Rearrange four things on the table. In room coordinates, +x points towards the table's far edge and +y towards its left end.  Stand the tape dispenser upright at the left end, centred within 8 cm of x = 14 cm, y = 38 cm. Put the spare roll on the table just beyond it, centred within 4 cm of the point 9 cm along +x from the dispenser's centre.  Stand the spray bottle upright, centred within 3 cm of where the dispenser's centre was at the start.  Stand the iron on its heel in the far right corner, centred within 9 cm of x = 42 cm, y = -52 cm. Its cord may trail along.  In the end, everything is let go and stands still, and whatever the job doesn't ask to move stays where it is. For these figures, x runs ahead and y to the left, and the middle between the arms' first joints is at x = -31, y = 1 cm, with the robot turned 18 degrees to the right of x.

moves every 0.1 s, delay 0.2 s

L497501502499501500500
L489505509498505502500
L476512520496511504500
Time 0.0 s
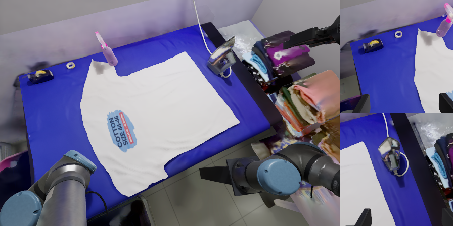C569 R600585339492588547599501515088 L371587309496588547599499512087

L464520532494517506500
L456530542491521507500
L451542550490525508500
L449555557489528508500
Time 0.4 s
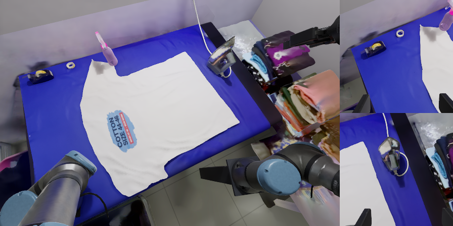C569 R600585339492588547599501515088 L362592317498591542600504497087

L449567561489531508500
L453578562488532508500
L459587560488533507500
L467593556488532506500
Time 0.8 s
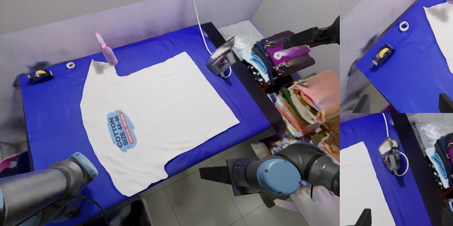C569 R600585339492588547599501515088 L344612337501596529592511461087

L475594550490530505500
L483589541491527504500
L489578532492523503500
L493561523494518502500
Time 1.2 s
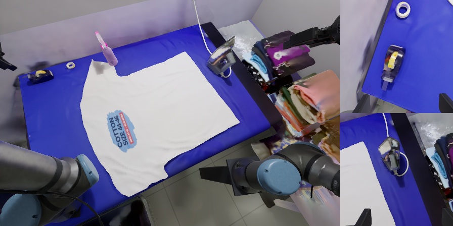C569 R600585339492588547599501515088 L332645357502599515569509428087

L497539514497511501500
L499517506499505500500
L500504502
hold
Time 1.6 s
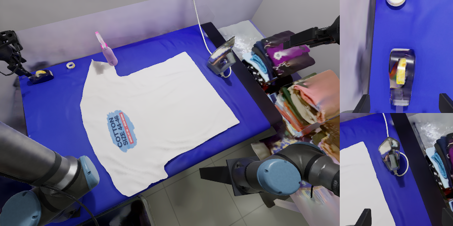C569 R600585339492588547599501515088 L330665364502600508552505415087

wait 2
L501518502499500501500
L503548505497502501500
L505561505497502502500
L504541502
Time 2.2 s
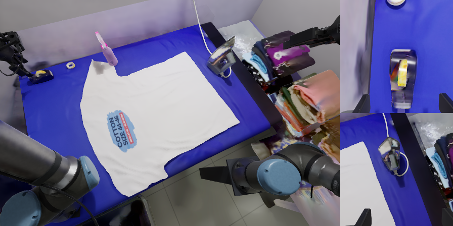C569 R600585339492588547599501515088 L330669365502600507551505414087

L502513500
hold
hold
hold
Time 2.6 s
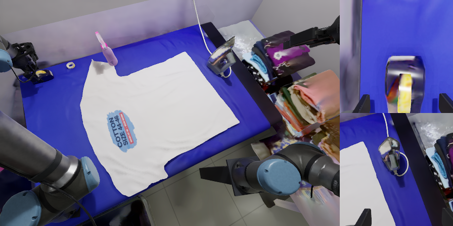C569 R600585339492588547599501515088 L331682366500600505550504413087

L500500500500500500460
L500500500500500500460
L500499500500500500460
L500499500500500500460
L500498500500500500460
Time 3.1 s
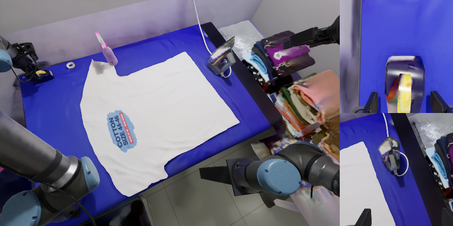C569 R600585339492588547599501515088 L331682366501600505550504413062

L500498500500500500460
L500497500500500500460
L500496500500500500460
L500489500
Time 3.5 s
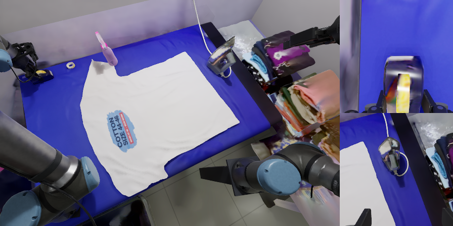C569 R600585339492588547599501515088 L331682366501600505550504413048

L500482501
L506467488
L512457475
L511468477
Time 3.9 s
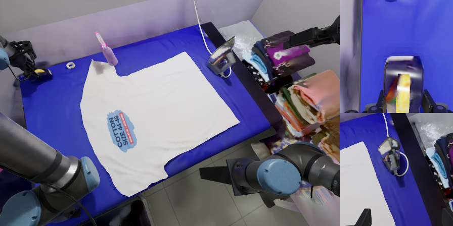C569 R600585339492588547599501515088 L331678365501600504550503413048

L504486490
hold
hold
L500499496
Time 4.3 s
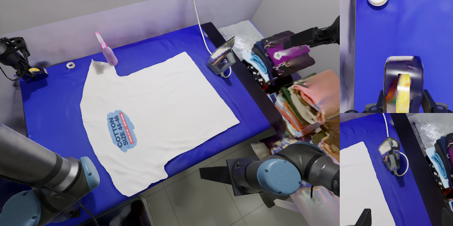C569 R600585339492588547599501515088 L334669359501600504550503413048

L504498483
L510497464500498500490
L518497445
L525500431500497500490
L532503422501497500490
L537508418501496500490
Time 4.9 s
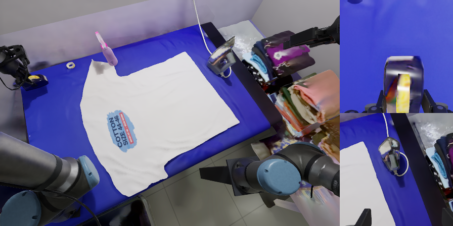C569 R600585339492588547599501515088 L339668345501600504552503414048

L542513417501496500490
L544518421500497500490
L544521428500497500490
L539521441
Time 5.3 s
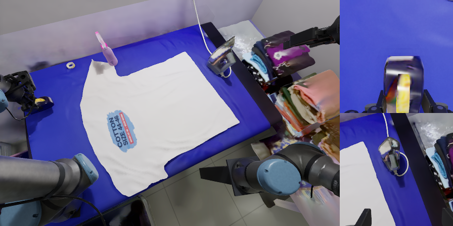C569 R600585339492588547599501515088 L353672316501600505555503417048

L531518455500498501490
L519512472
L508505487
L501501497
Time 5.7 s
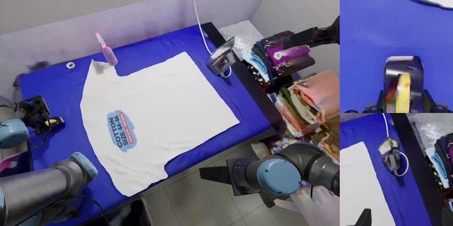C569 R600585339492588547599501515088 L366679295500600504557503418048

hold
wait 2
L500502501
L500503501
L500504500
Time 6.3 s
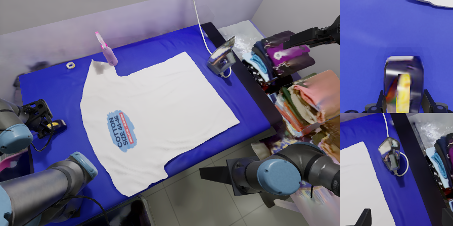C569 R600585339492588547599501515088 L367680293500600504558504418048

L500504499
L500503499500500499540
L500501499500500499540
L501500500500500500540
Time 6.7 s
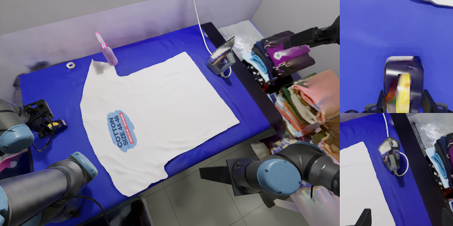C569 R600585339492588547599501515088 L367681293500600505558504418048

L501499500500500500532
L500487500500499500519
L500475499500499500506
L499459508501492500500
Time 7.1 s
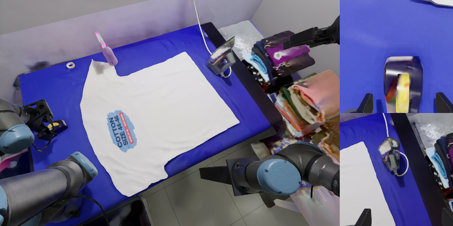C569 R600585339492588547599501515088 L367681293500600504558503419084

L500453514500484500500
L500466513500486500500
L500485506500494501500
hold
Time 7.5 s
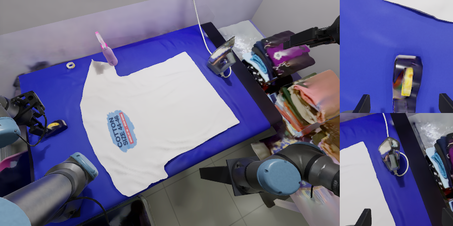C569 R600585339492588547599501515088 L367666297500600505569503428087

hold
hold
hold
L500500502
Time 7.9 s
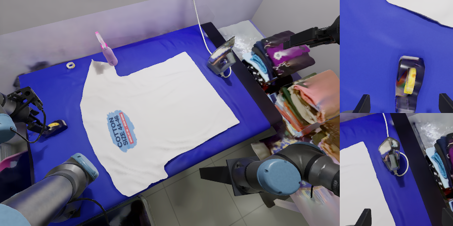C569 R600585339492588547599501515088 L367666297499600505569504428087

L497498511502497500500
L492496525504493500500
L487494540507488500500
L484494551508486500500
L484494561510484500500
L485495570511482499500
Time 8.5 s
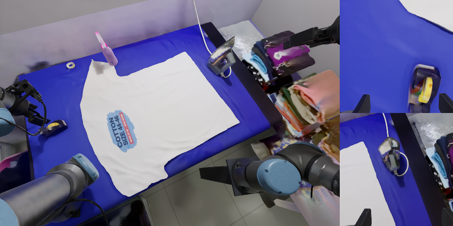C569 R600585339492588547599501515088 L364665306498599510576508435087

L487498577512480497500
L489501581513480495500
L493504583513480494500
L497507583513481493500
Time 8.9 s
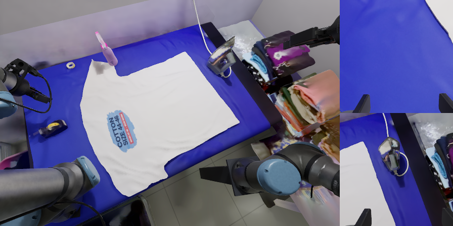C569 R600585339492588547599501515088 L359663331496597523588514455087

L502510580513481492500
L505513575512483492500
L509514567511484491500
L510515558509487492500
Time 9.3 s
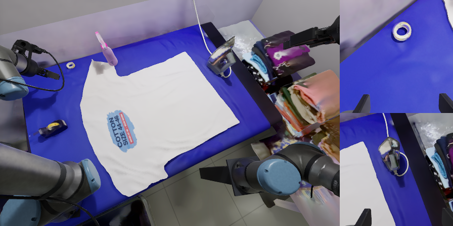C569 R600585339492588547599501515088 L358666361497592538597511480087

L511514547508489492500
L509511535506493494500
L506507522504495496500
L503503510
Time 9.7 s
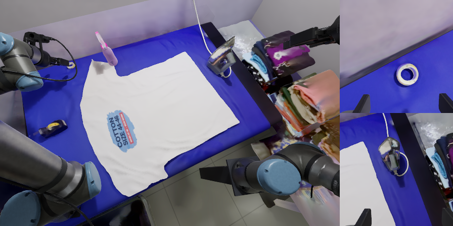C569 R600585339492588547599501515088 L361671381499588548600503497087

L501501503
hold
hold
hold
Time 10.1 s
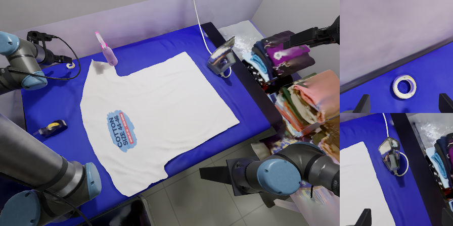C569 R600585339492588547599501515088 L362672385500586550600500500087

L500511508
L502533520
L503543524
L503530515
L501509504
hold
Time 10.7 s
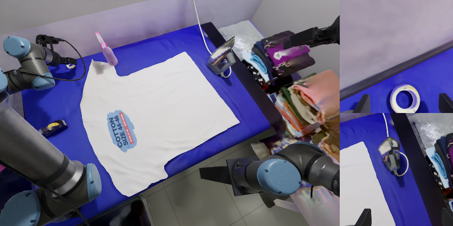C569 R600585339492588547599501515088 L363682390500586550600500500087

hold
hold
L500499500500500500460
L500499500500500500460
L500499500500500500460
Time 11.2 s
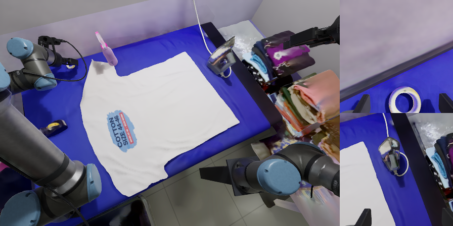C569 R600585339492588547599501515088 L363684391500586550600500500087

L500500501500500500460
L500500500500500500460
L500500500500500500460
L500501500499500500461
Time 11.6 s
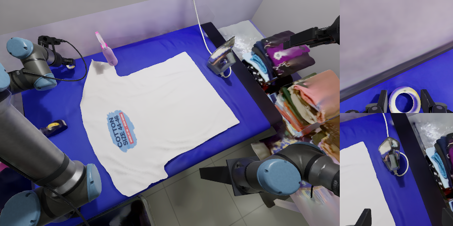C569 R600585339492588547599501515088 L363683391500586550600500500043

L500500500499500500461
L500494500500500500461
L500487500
L499474486
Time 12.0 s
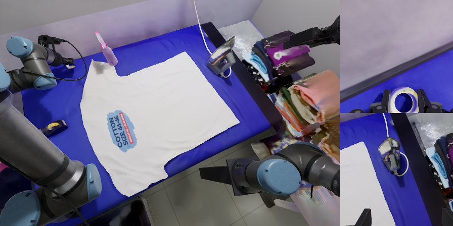C569 R600585339492588547599501515088 L363683391500587550600500500038

L497466472
L497474475
L499489489
hold
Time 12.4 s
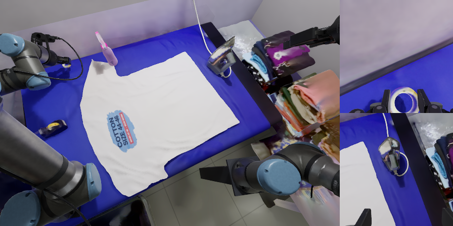C569 R600585339492588547599501515088 L363674385500587550600500500038

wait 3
L497501495
L489503480499499500490
L480504457499498500490
L474505436500497500490
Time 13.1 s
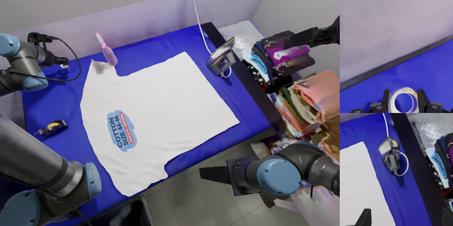C569 R600585339492588547599501515088 L362674382500587550600500500038

L474506420500496500490
L479508411500495500490
L488509407500494500490
L497511410501494500490
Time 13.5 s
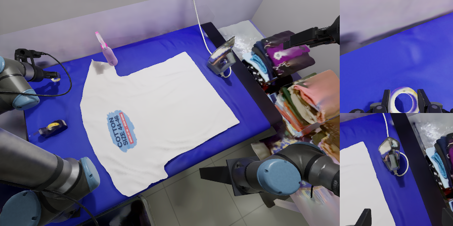C569 R600585339492588547599501515088 L353676355498587549600500505038

L505511419501495500490
L510510433501496500490
L512507449500497501490
L509504469
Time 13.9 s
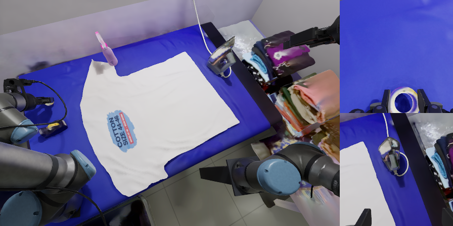C569 R600585339492588547599501515088 L354681325495587549599500512038

L504501487
L500500497
hold
hold
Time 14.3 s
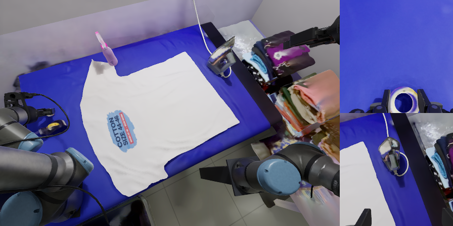C569 R600585339492588547599501515088 L356682317493587549599500513038

hold
L500502500
L500504500
L500505500
L500504500
L500502500500499499540
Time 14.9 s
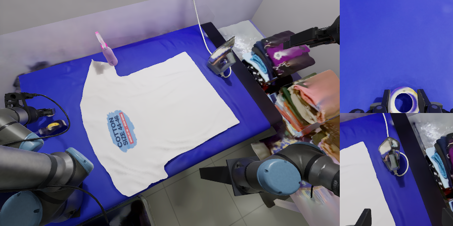C569 R600585339492588547599501515088 L356682317493587549599501513038

L500501500500499499540
L500500500500499500540
L500499500500500500540
L500490500500500500528
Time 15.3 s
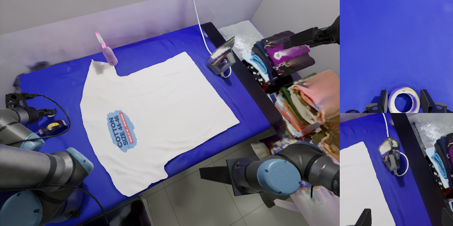C569 R600585339492588547599501515088 L356683317493587549599500514053

L500481500500500500515
L508464512
L517457523
L516468521
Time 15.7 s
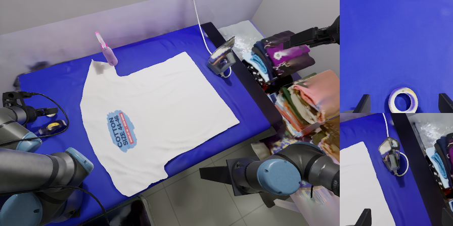C569 R600585339492588547599501515088 L356677317493587549599500514087

L506487509
hold
hold
hold
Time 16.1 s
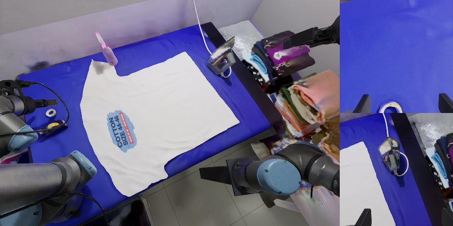C569 R600585339492588547599501515088 L360669323493587549599500514087

hold
L501499505501501500500
L503496518503502502500
L509491539506503504500
L518487559509504505500
L531485574513506505500
L546485582516507504500
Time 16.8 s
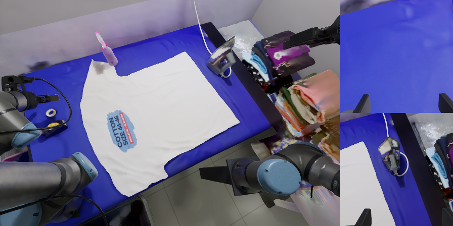C569 R600585339492588547599501515088 L362668331491584554599503511087

L562487585518508503500
L577490581519508500500
L588493572519509498500
L592496557518509496500
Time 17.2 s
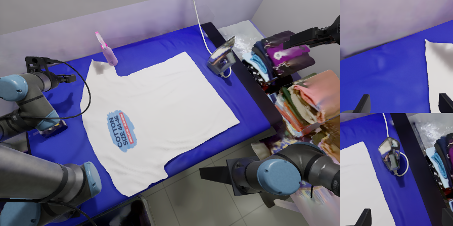C569 R600585339492588547599501515088 L380662360493571570600506503087

L586498542515508496500
L570500527512506495500
L546500516508504497500
L521500506504502498500
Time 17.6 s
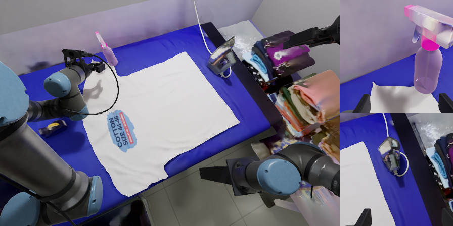C569 R600585339492588547599501515088 L411661380504554584600502494087

L506500502
hold
hold
hold
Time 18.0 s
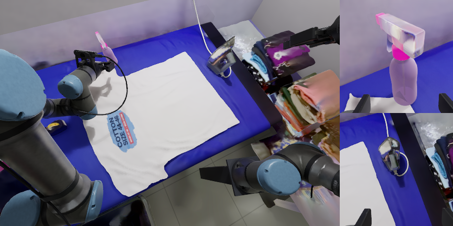C569 R600585339492588547599501515088 L420661383508550586600500491087

L501505511
L504519534
L507532554
L508532550
L504518526
L502506507
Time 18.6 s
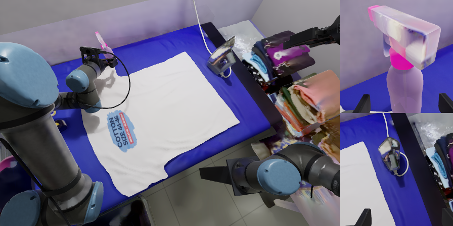C569 R600585339492588547599501515088 L421668395508549587600500491087

hold
hold
hold
L500500500499500500460
L500500500499500500460
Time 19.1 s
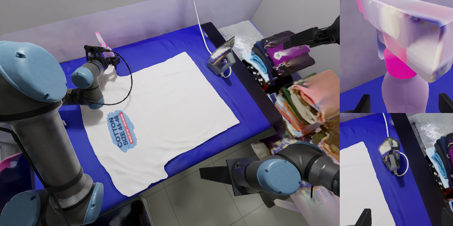C569 R600585339492588547599501515088 L422671399508550586600500491087

L500499500500500500460
L500498500501500500460
L500499500500500500460
L500501500500500500460
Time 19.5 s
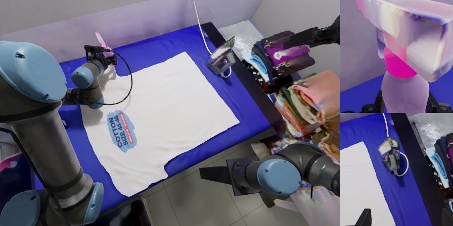C569 R600585339492588547599501515088 L422671399508550586600500491052

L500501500500500500460
L500499500500500500460
L500493500
L500485500
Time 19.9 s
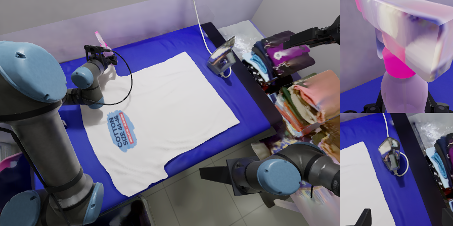C569 R600585339492588547599501515088 L422671399508550586600500491050

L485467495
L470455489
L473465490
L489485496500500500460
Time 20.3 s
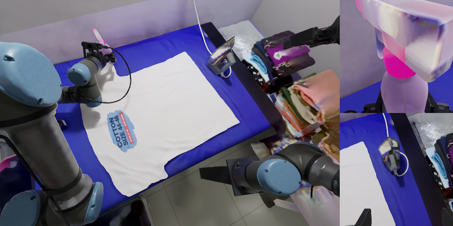C569 R600585339492588547599501515088 L417661398508550586600500491045

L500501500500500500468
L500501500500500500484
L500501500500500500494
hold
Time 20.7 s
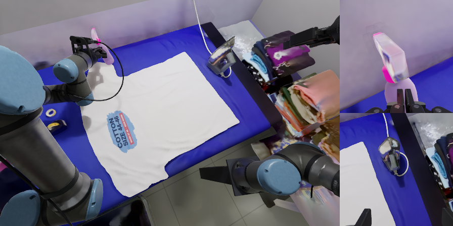C569 R600585339492588547599501515088 L414657397508550586600500491003

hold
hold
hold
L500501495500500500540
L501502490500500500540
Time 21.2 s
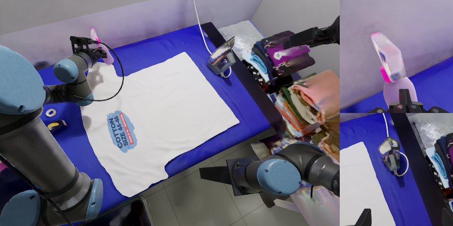C569 R600585339492588547599501515088 L414658397508550586600500491000

L501503487500500500540
L500500491501500500540
L500500492501500500540
L500500492500500500540
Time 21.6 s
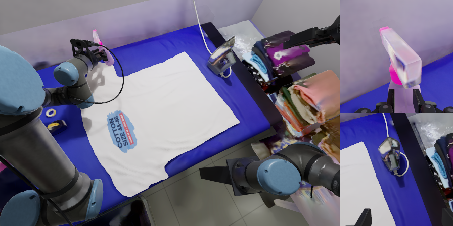C569 R600585339492588547599501515088 L415659393508550586600500491040

L501501491500500500534
L501500493500500500521
L501500493500500500508
L500500494
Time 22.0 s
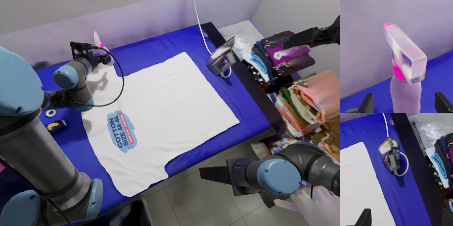C569 R600585339492588547599501515088 L415659391508550586600500491087

L500499495
L500499496
L501499495
L500499495
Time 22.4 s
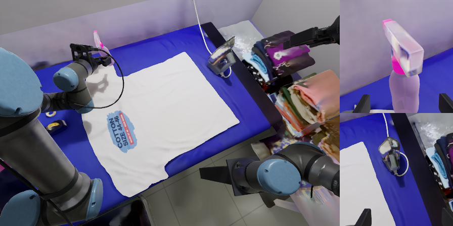C569 R600585339492588547599501515088 L415660389508551586600500491087

L500499496
L500499497
L500499497
L500499497
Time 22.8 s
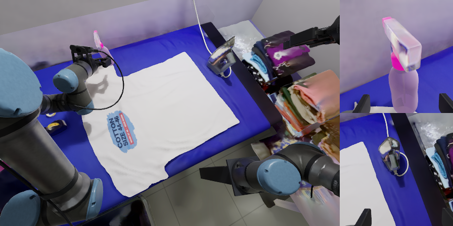C569 R600585339492588547599501515088 L415660387508551586600500491087

L500499497
L500499497
L500499497
L500499497
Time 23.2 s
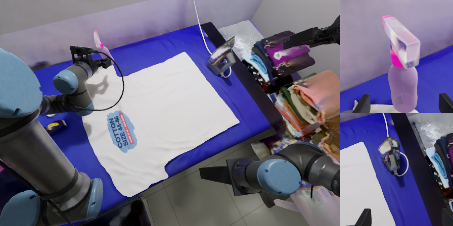C569 R600585339492588547599501515088 L415660386508551586600500491087

L500499497
L500498497
L500498497
L500499497
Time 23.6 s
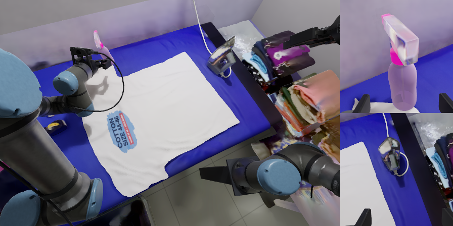C569 R600585339492588547599501515088 L415661385508551586600500491087

L500499498
hold
hold
hold
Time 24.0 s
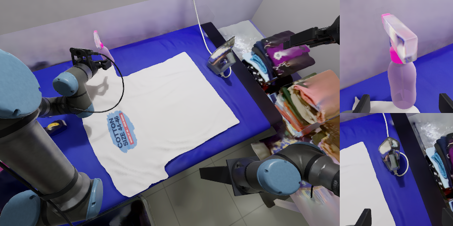C569 R600585339492588547599501515088 L416660385508550586600500491087

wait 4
L501510516
L504531546
L506542557
L505530537
L502511510
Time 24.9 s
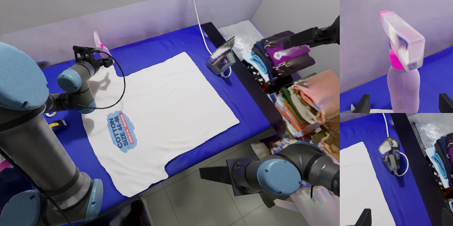C569 R600585339492588547599501515088 L416668397508550586600500491087

hold
hold
hold
L500500500500500500460
L500500500500500500460
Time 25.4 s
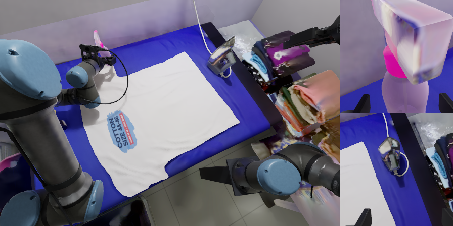C569 R600585339492588547599501515088 L417671400508550586600500491087

L500500500500500500460
L500500500500500500460
L500500500500500500460
L500500500500500500460
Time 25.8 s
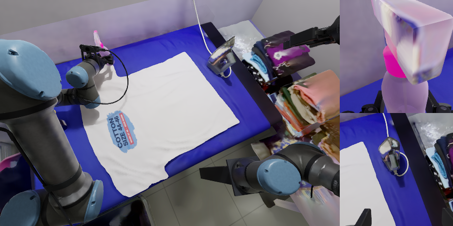C569 R600585339492588547599501515088 L417671400508550586600500491052

L500500500500500500460
L500500500500500500460
L500492500
L500485500
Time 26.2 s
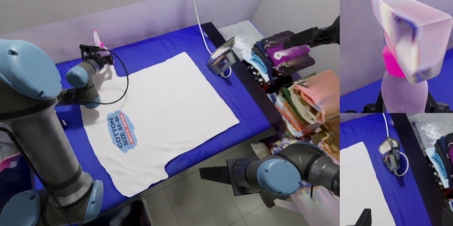C569 R600585339492588547599501515088 L417671400508550586600500491050

L485467495
L471455489
L473464490
L489484496
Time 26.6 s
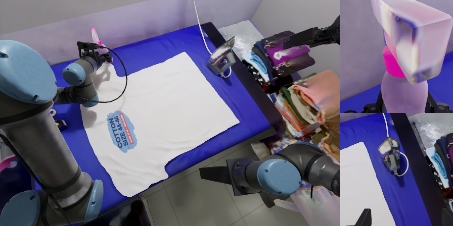C569 R600585339492588547599501515088 L412662398508551586600500491050

hold
hold
hold
hold
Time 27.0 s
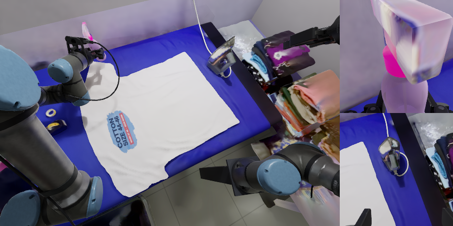C569 R600585339492588547599501515088 L410658397508551586600500491050

L490501499501499501490
L462505496500496501490
L424512488500492500490
L392517478499488500490
L375520465500485500490
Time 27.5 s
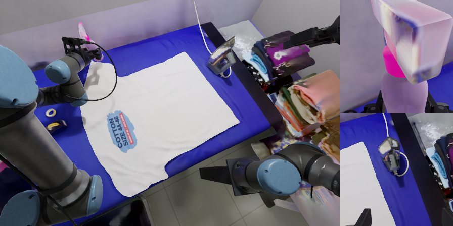C569 R600585339492588547599501515088 L402659396505550586600501494050

L370520454500484500490
L377518446500484499490
L394515445500486500490
L418511451500488500490
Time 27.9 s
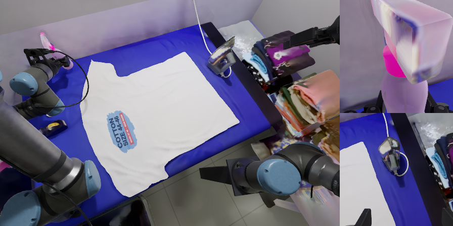C569 R600585339492588547599501515088 L358665383489550586599500512050

L449507466500493500490
L478503484500497500490
L495501496
hold
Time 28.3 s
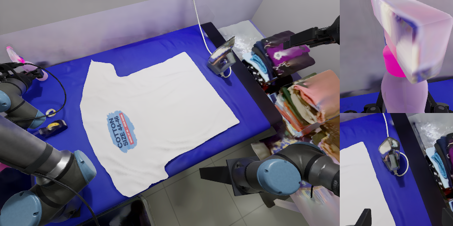C569 R600585339492588547599501515088 L330669368478550584597500525050

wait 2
L500502499
L500504499
L500505499
L500504500
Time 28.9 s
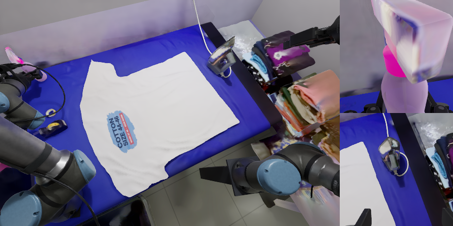C569 R600585339492588547599501515088 L330669367478550584597501525050

L500502500500500500538
L500500500500500500538
L500499500500500500538
L500499500500500500530
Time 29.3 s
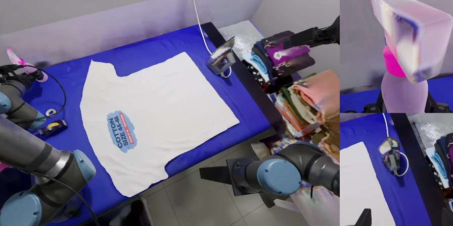C569 R600585339492588547599501515088 L330671367478550584597500525053

L502494492500500500517
L504488484
L509476466
L512468455
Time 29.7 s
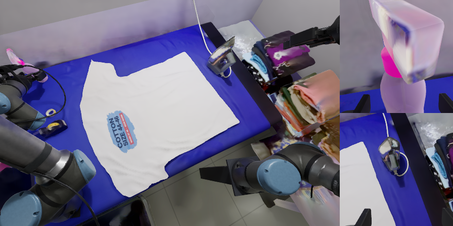C569 R600585339492588547599501515088 L330670366478550584597500525087

L512467453
L510472462
L506485479
L503494491
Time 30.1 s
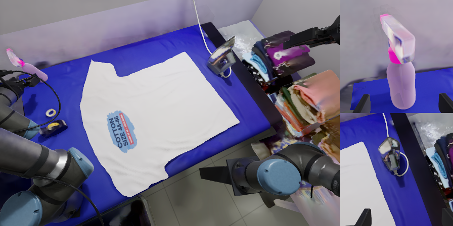C569 R600585339492588547599501515088 L334659351478550584597500525087

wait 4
R499500502500501501500
R497502506499504502500
R494504514497509504500
R491506522495513506500
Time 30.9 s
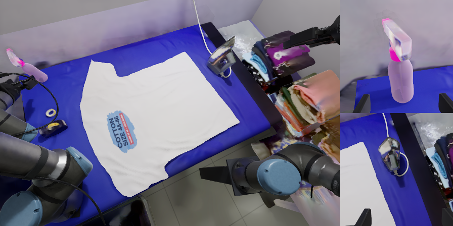C569 R600585339492588547599502514088 L335657347478550584597500525087

R488508529494517508500
R486512534493521510500
R484515539493524511500
R483520543492526512500
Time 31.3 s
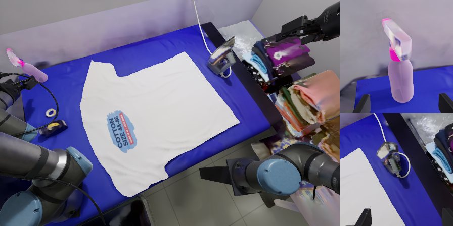C569 R596588349493590542599511493088 L335657347478550584597500525087

R483524546491528511500
R484528547490529511500
R485531548490530511500
R486534547491529511500
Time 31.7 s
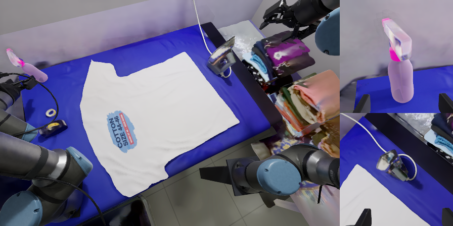C569 R590595363493593536590521463088 L335657347478550584597500525087

R488536545491529510500
R489536541492527508500
R491535537492525507500
R493533532493522506500
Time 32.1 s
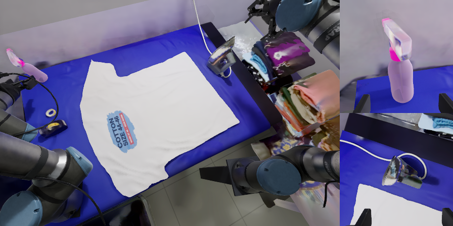C569 R585607380492596527568526431088 L335657347478550584597500525087

R495529526494518506500
R496522519496514504500
R498513512498508502500
R499506506499504501500
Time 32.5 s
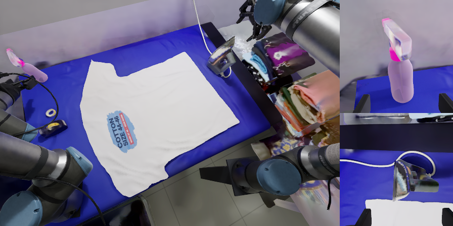C569 R583619390491597521545523414088 L335657347478550584597500525087

R500502502
hold
hold
hold
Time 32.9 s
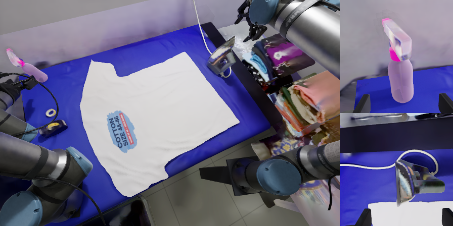C569 R582621393491597520540522411088 L335657347478550584597500525087

R499517504500499500500
R496550509500496500500
R495565509500495500500
R496544504500497500500
R499514500
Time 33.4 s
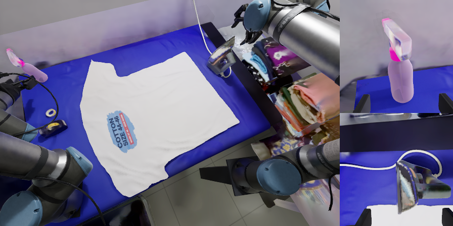C569 R582631395490597521542523412088 L335657347478550584597500525087

hold
hold
hold
R500500499499500500460
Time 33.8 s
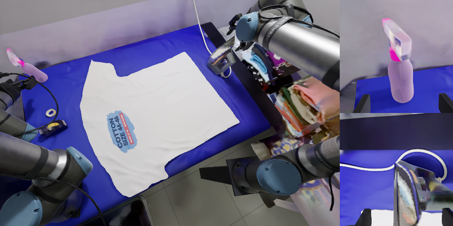C569 R581638395490597521543523413088 L335657347478550584597500525087

R500499499500500500460
R499499500500500500460
R500500501500500500460
R500500500500500500460
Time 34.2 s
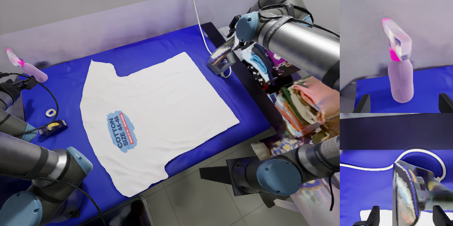C569 R581638395490597520543523413061 L335657347478550584597500525087

R500500500500500500460
R500500500500500500463
R500500500500500500463
R500494500500500500463
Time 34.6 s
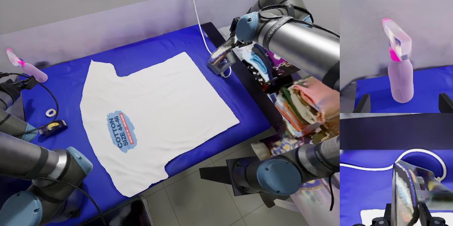C569 R581638395490597520543523413037 L335657347478550584597500525087

R500488500
R496482506
R491478512
R492484511
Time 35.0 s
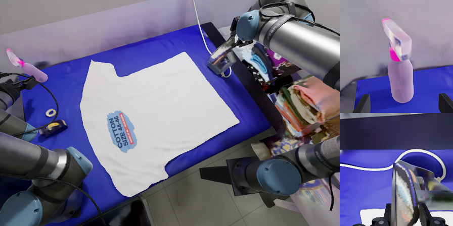C569 R581636395490598520543522413037 L335657347478550584597500525087

R496493505
hold
hold
hold
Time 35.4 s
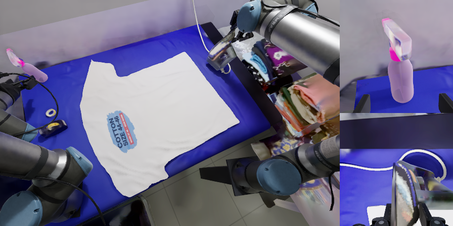C569 R579632398490597520543522413037 L335657347478550584597500525087

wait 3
R499499501
R498499504500497499490
R495498508499493499490
R492498512499489498490
R489497515498486498490
R488497518499483497490
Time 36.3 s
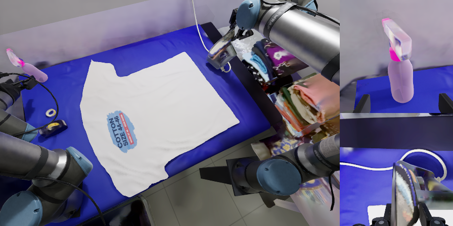C569 R578631400490598519548522415037 L335657347478550584597500525087

R485496521498479497490
R484497523498477497490
R482497525498474497490
R481498525498473497490
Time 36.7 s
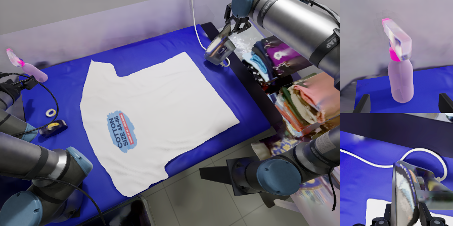C569 R573629408489598515569518430037 L335657347478550584597500525087

R480498526498471498490
R480499526498470498490
R480501525498469499490
R480502523498468499490
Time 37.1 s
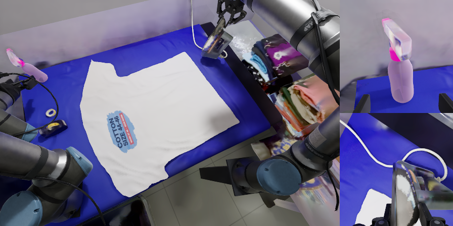C569 R567628416489599509588514454037 L335657347478550584597500525087

R479503522497468500490
R480504521497468501490
R480506519497469501490
R482507516498470502490
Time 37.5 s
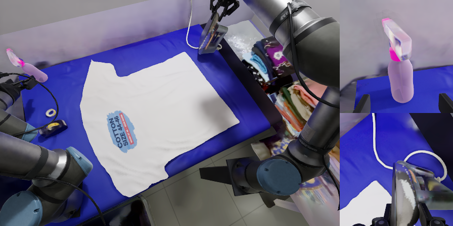C569 R560629425487599502599513492037 L335657347478550584597500525087

R483507513498471502490
R484508511498472503490
R485508509498473503490
R487509507498475503490
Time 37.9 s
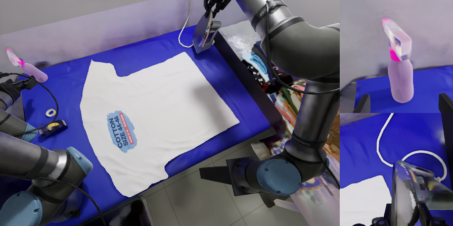C569 R554631431486599494595515529037 L335657347478550584597500525087

R489508505499478503490
R490508504499481503490
R491507503499484503490
R493506502498487503490
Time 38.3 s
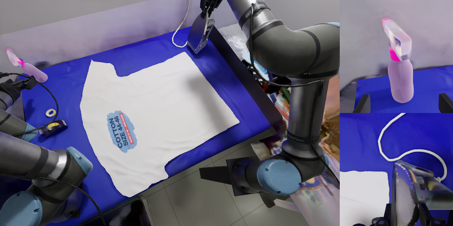C569 R549633434485598488581519555037 L335657347478550584597500525087

R495505500499490502490
R496503499499494501490
R499502499
hold
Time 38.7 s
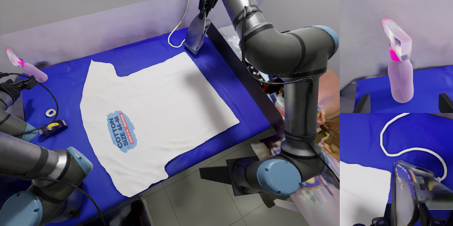C569 R547635435484598485571522567037 L335657347478550584597500525087

hold
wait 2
R500504499
R500507500
R500508500
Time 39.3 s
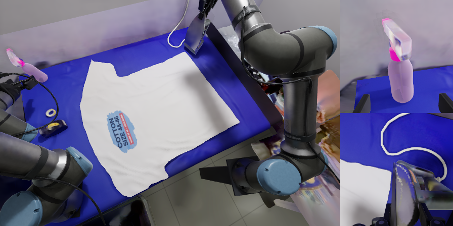C569 R547635435484597484570522568037 L335657347478550584597500525087

R499504501
R500501500500500500540
R500500500500500500540
R500500499500500500540
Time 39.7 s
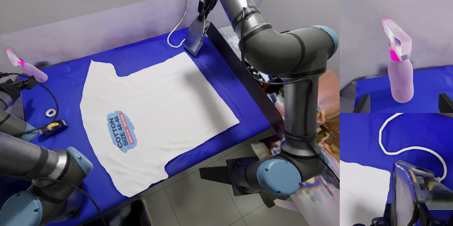C569 R547638435484597484570522568037 L335657347478550584597500525087

R500501499500500500540
R505489494500500500529
R511479489500500500516
R521463478
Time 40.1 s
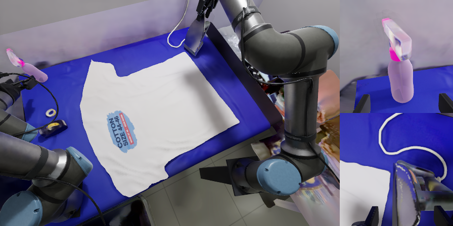C569 R547638435484597484570523568078 L335657347478550584597500525087

R528454473
R525458475
R519469483
R510486492
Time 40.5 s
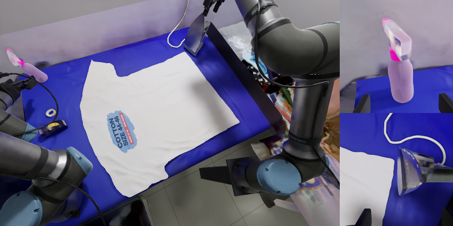C569 R555623426484597484570523568088 L335657347478550584597500525087

R505493496
R502499499
R501498500
R501498500
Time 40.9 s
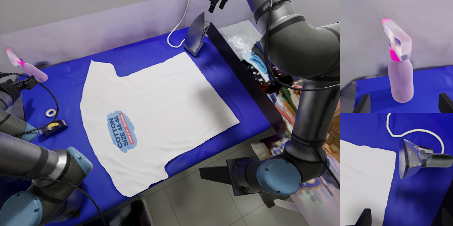C569 R557620424484597484570523568088 L335657347478550584597500525087

R501498500
hold
hold
hold
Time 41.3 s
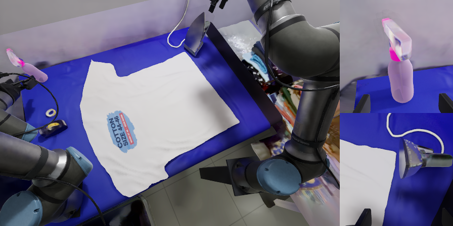C569 R557620424484597484570523568088 L335657347478550584597500525087

hold
hold
hold
hold
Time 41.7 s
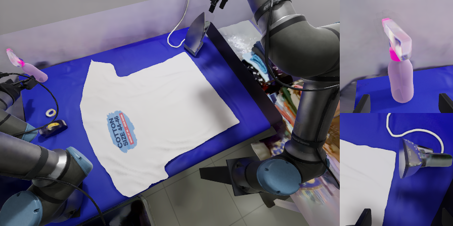C569 R557620424484597484570523568088 L335657347478550584597500525087

hold
hold
hold
hold
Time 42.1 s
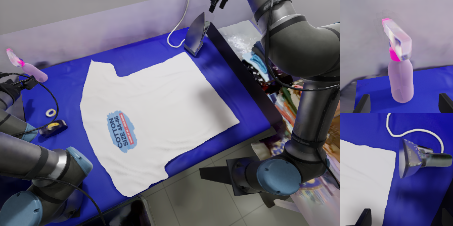C569 R557620424484597484570523568088 L335657347478550584597500525087

hold
hold
hold
hold
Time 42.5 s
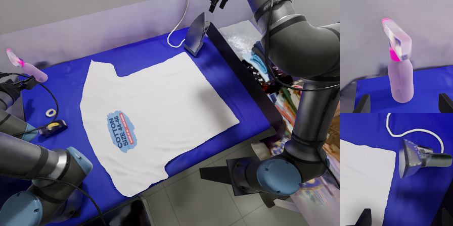C569 R557620424484597484570523568088 L335657347478550584597500525087

done
